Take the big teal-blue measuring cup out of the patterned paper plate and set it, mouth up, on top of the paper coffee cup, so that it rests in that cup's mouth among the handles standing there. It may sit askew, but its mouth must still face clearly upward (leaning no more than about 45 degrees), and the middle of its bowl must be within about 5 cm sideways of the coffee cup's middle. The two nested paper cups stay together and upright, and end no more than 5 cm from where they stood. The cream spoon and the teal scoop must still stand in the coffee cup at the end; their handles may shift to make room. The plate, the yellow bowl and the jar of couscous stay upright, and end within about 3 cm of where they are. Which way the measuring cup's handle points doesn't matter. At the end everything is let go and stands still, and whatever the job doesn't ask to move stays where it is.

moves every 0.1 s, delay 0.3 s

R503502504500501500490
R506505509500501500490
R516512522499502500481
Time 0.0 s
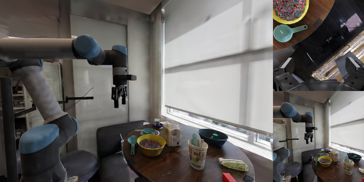C504 R475531395499600501473500404085

R524519535499504501481
R535527550498505501481
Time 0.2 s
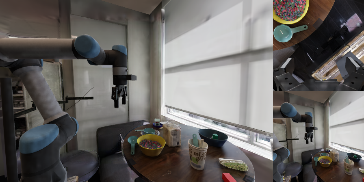C504 R476531395499600501472501404085

R544534563498507501481
R549539572497508501480
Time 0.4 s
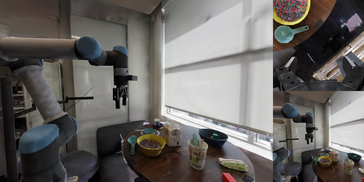C504 R478533398499600500471500404075

R553542577497509501481
R554544580497509501480
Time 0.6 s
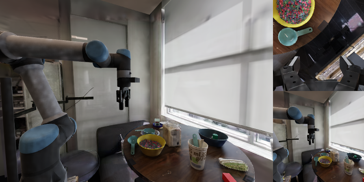C504 R482536404499600500469499405065

R555545581497509501481
R555545582497509502480
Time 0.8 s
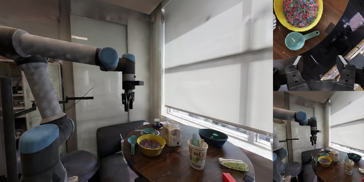C504 R489540413499600499465498406055

R555545582497509502481
R555546582497509502484
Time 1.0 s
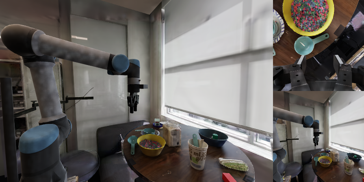C504 R497547425498600497461497408041

R556546582497509501485
R555547580497509501494
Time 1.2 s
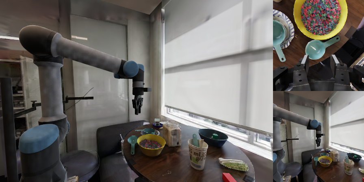C504 R502551432497600497458496409036

R553548579497509501494
R548548571497509501500
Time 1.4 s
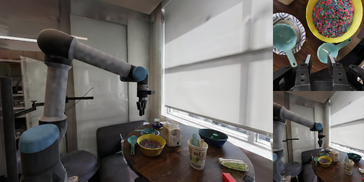C504 R509556442496600495455494411027

R543548564497508501500
R533546551497507501500
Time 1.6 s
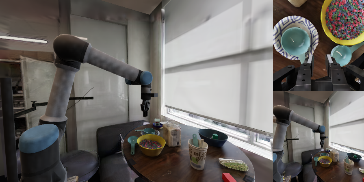C504 R516561452496600494451493413021

R526544540497507501500
R516537527498505501500
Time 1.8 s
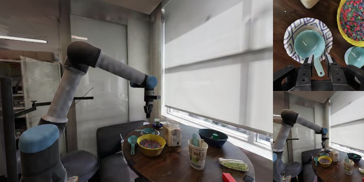C504 R522567460495600494448492415021

R510530517498504501500
R505520510499503501500
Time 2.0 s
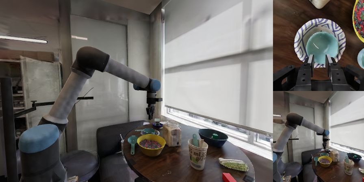C504 R526572466495600493446491417021

R502513505
R500508503
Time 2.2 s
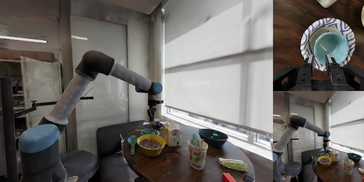C504 R528576469494600492444490418021

R499505502
R499503501
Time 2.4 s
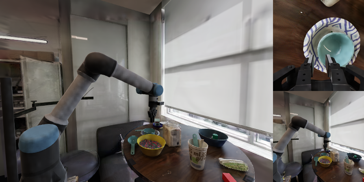C504 R529578470494599492443490419021

R498502501
R498502501
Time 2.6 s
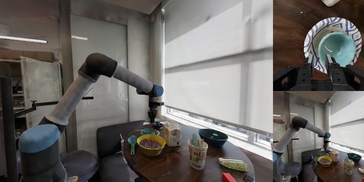C504 R529579470494599492442490419021

R499501501
hold
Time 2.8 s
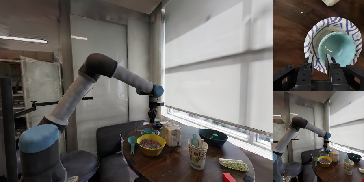C504 R529579470494599491442489419021

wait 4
R500506498500502500500
R500512497501505499500
R500524496501508499500
R500535494502511499500
R500539493501509499500
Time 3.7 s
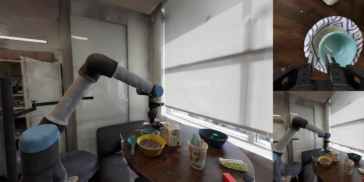C504 R529580471494599492442489419021

R500540494501507500500
R499534494500504500500
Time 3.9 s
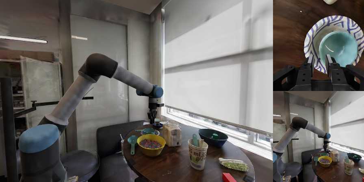C504 R528583470494600492439490421021

R499528495
R499520496
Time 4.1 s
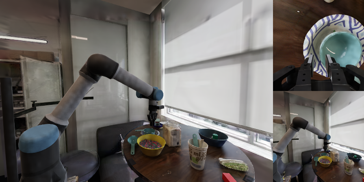C504 R529587470494600493436491424021

R499513496
R500508496500501500494
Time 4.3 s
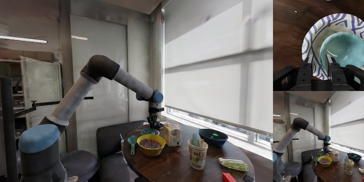C504 R528591470494600494435491424021

R500505497500501500494
R500504497500501500479
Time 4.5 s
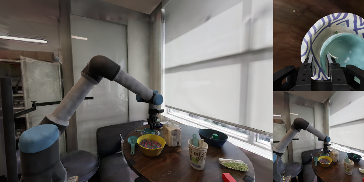C504 R528593469494600494435491425021

R500503497500501500480
R500503497500500500485
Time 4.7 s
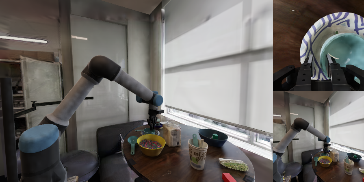C504 R528594469494600494435491425020

R500502498500500500486
hold
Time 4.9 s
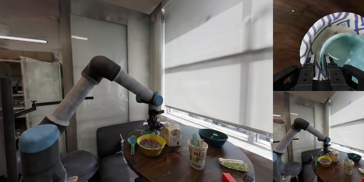C504 R528594469494600494435491425014

R500501499500500501495
R499501499500500501495
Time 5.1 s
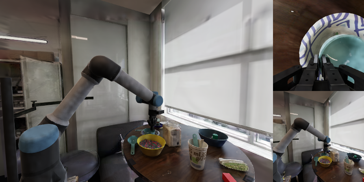C504 R528594469494600494434492425005

R499501499
hold
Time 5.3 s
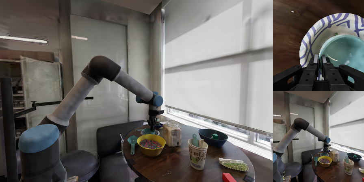C504 R528594469494600494434492425005

R499494499
R499488499
R500470498
R500452499499501500495
R504432495
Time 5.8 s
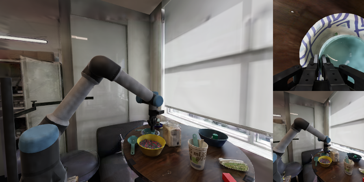C504 R528594469494600494434491425005

R507416492500502500496
R514409482500503500496
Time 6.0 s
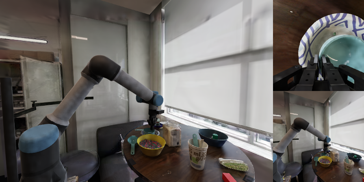C504 R528591468493600494434491425005

R519405473500503500496
R528412458500504499496
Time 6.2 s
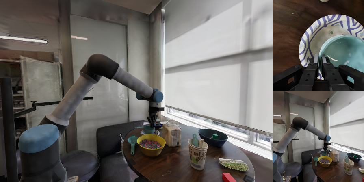C504 R529581467493600493434490426005

R535418446500504499496
R543433433500504499496
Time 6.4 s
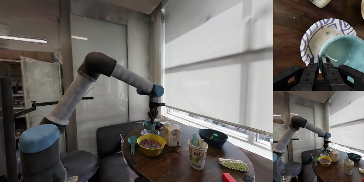C504 R530573466492599493433490427005

R549446423500504499496
R553462416500504499496
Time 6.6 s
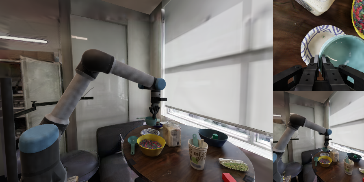C504 R533563461492599493432490428005

R556473412499504500496
R557482411499504500496
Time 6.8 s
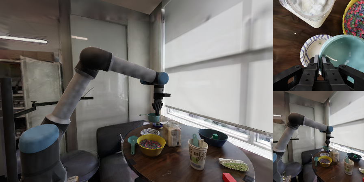C504 R539556452492599493430490429005

R557487410499503500496
R553492416499503500496
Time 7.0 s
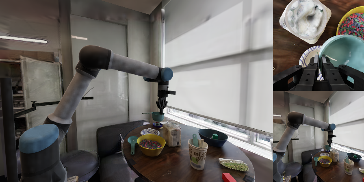C504 R545553442492599493429490430005

R549494422
R542496434500502500496
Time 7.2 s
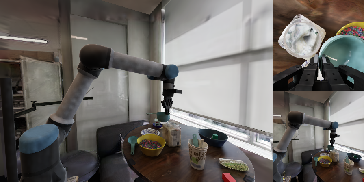C504 R552551431492599493428489432005

R536496444
R527496458500502499496
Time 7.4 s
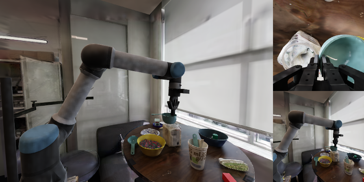C504 R559551421491599493427489433005

R520497469
R513497480
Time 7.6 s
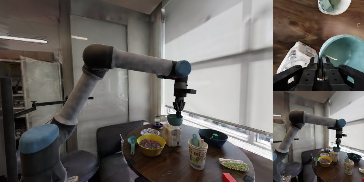C504 R564550414491599493426489433005

R508497488
R505497494
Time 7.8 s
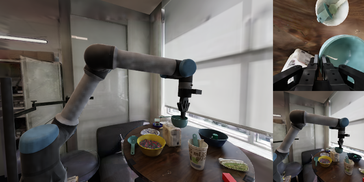C504 R567550409491599493426489434005

R503496497
R502497499
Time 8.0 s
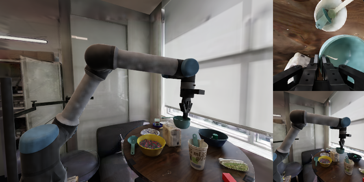C504 R568550406491599493425489434005

R501497500
hold
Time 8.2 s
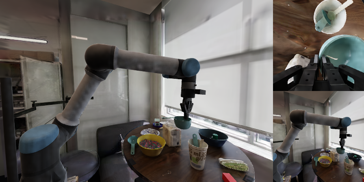C504 R569550406492599493425489434005

hold
hold
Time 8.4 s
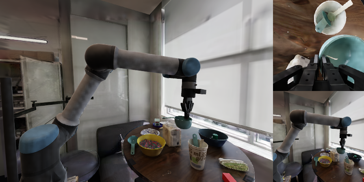C504 R569550406492599493425490434005

hold
hold
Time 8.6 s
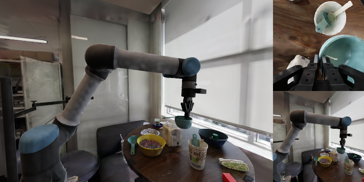C504 R569549406492599493425490434005

hold
R503501496
R507501491500499501496
R517502479
R526503467500498501496
R529510462
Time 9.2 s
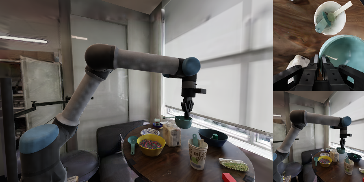C504 R569549405492599493426489434005

R529517462500498501496
R524525468
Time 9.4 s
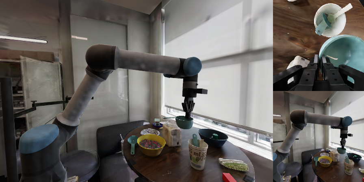C504 R571550403491599493426489434005

R519531475
R513533483
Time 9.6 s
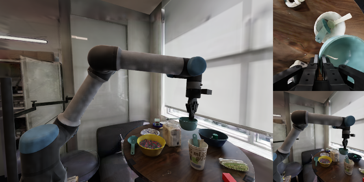C504 R575551398491599493427489433005

R508532489
R504529493
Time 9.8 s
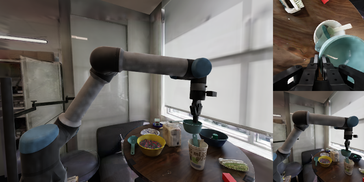C504 R578554395491599493427488432005

R502525495
R501521497
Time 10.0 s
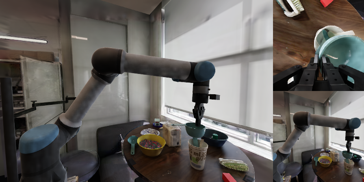C504 R579558393491599493427489432005

R500518497
R500514498
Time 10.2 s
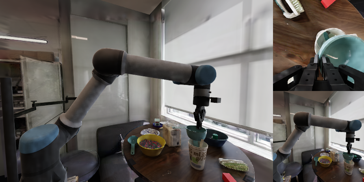C504 R580561393491599493427489432005

R500510498
R500507498
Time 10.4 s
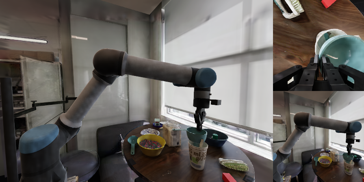C504 R580563393491599493427489432005

R500505498
R500503498
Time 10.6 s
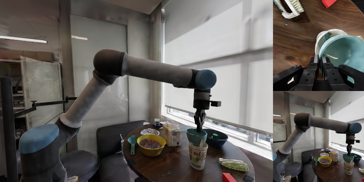C504 R580564393491599493427489432005

R500503498
R500502498
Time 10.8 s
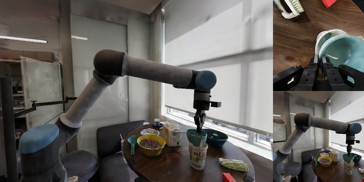C504 R580565393491599493427489432005

hold
hold
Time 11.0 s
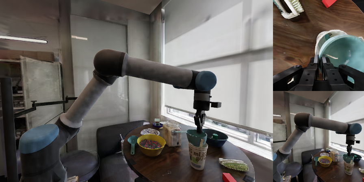C504 R580565392491599493427488432005

hold
R500499500501499500522
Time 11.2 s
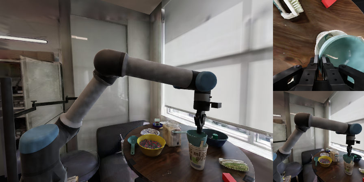C504 R580565392491599493427488432005

R500499501501499500522
R500498501501499500522
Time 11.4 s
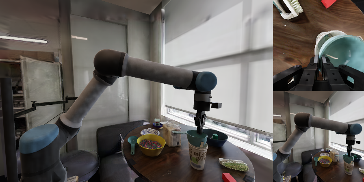C504 R580566392491599493427488432005

R500498501500500500522
R500492501500500500508
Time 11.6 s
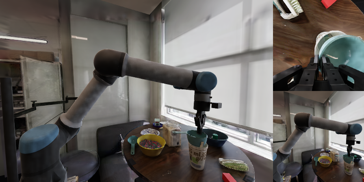C504 R580566392491599493428488432005

R500485501
R500474501
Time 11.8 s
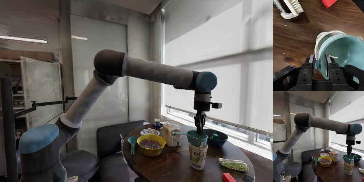C504 R580566392491599493428489432027

R500463501
R500446501500500500535
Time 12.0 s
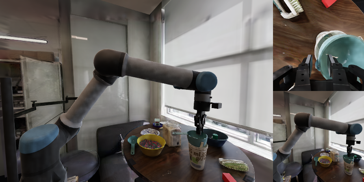C504 R580565392490599493428488432027

R500432501500500499535
R500429501500500499540
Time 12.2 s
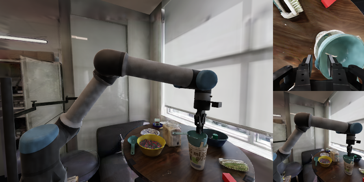C504 R579563392490599493428488432026

R500429501500500499540
R500441501500500499540
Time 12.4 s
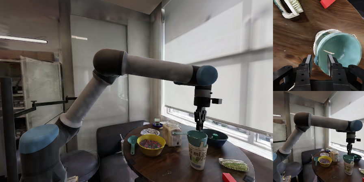C504 R580557392490599493428488432027

R500453501500500499527
R500468501500500499519
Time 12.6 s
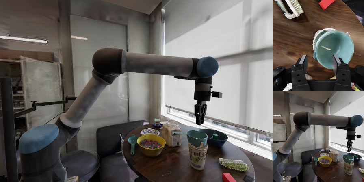C504 R580548392490599493428488432058

R500479501500500499518
R500486501
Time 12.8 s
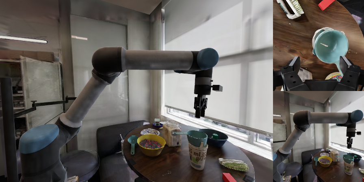C504 R580542392490599493428488432067

R500491501
R500494501
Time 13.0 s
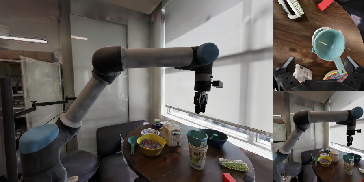C504 R580539392490599493428488432085

R500496501
hold
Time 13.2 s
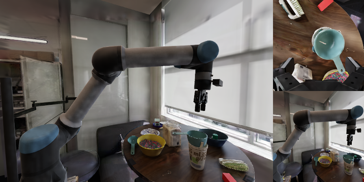C504 R580538392490599493428488432085

hold
hold
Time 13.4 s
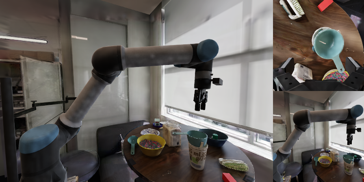C504 R580537392490599493428488432085

hold
R500502500
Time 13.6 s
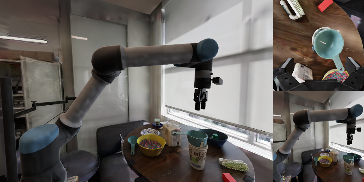C504 R580536392491599493428489432085

R500502500
R500502500
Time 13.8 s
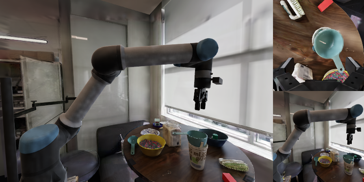C504 R580536392491599493428489432085

R500502500
hold
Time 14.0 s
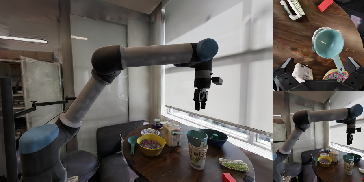C504 R580536392491599493428489432085

hold
hold
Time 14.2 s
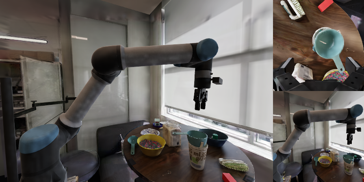C504 R580536392491599493428489432085

hold
hold
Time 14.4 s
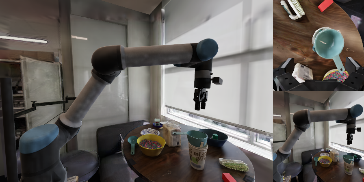C504 R580536392491599493428489432085

hold
hold
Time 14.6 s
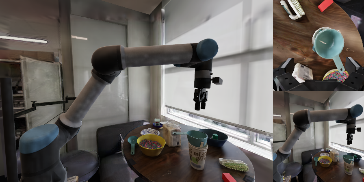C504 R580536392491599493428489432085

hold
hold
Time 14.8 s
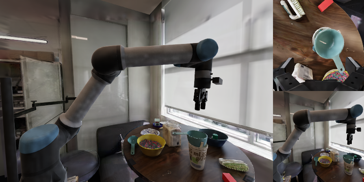C504 R580536392491599493428489432085

done
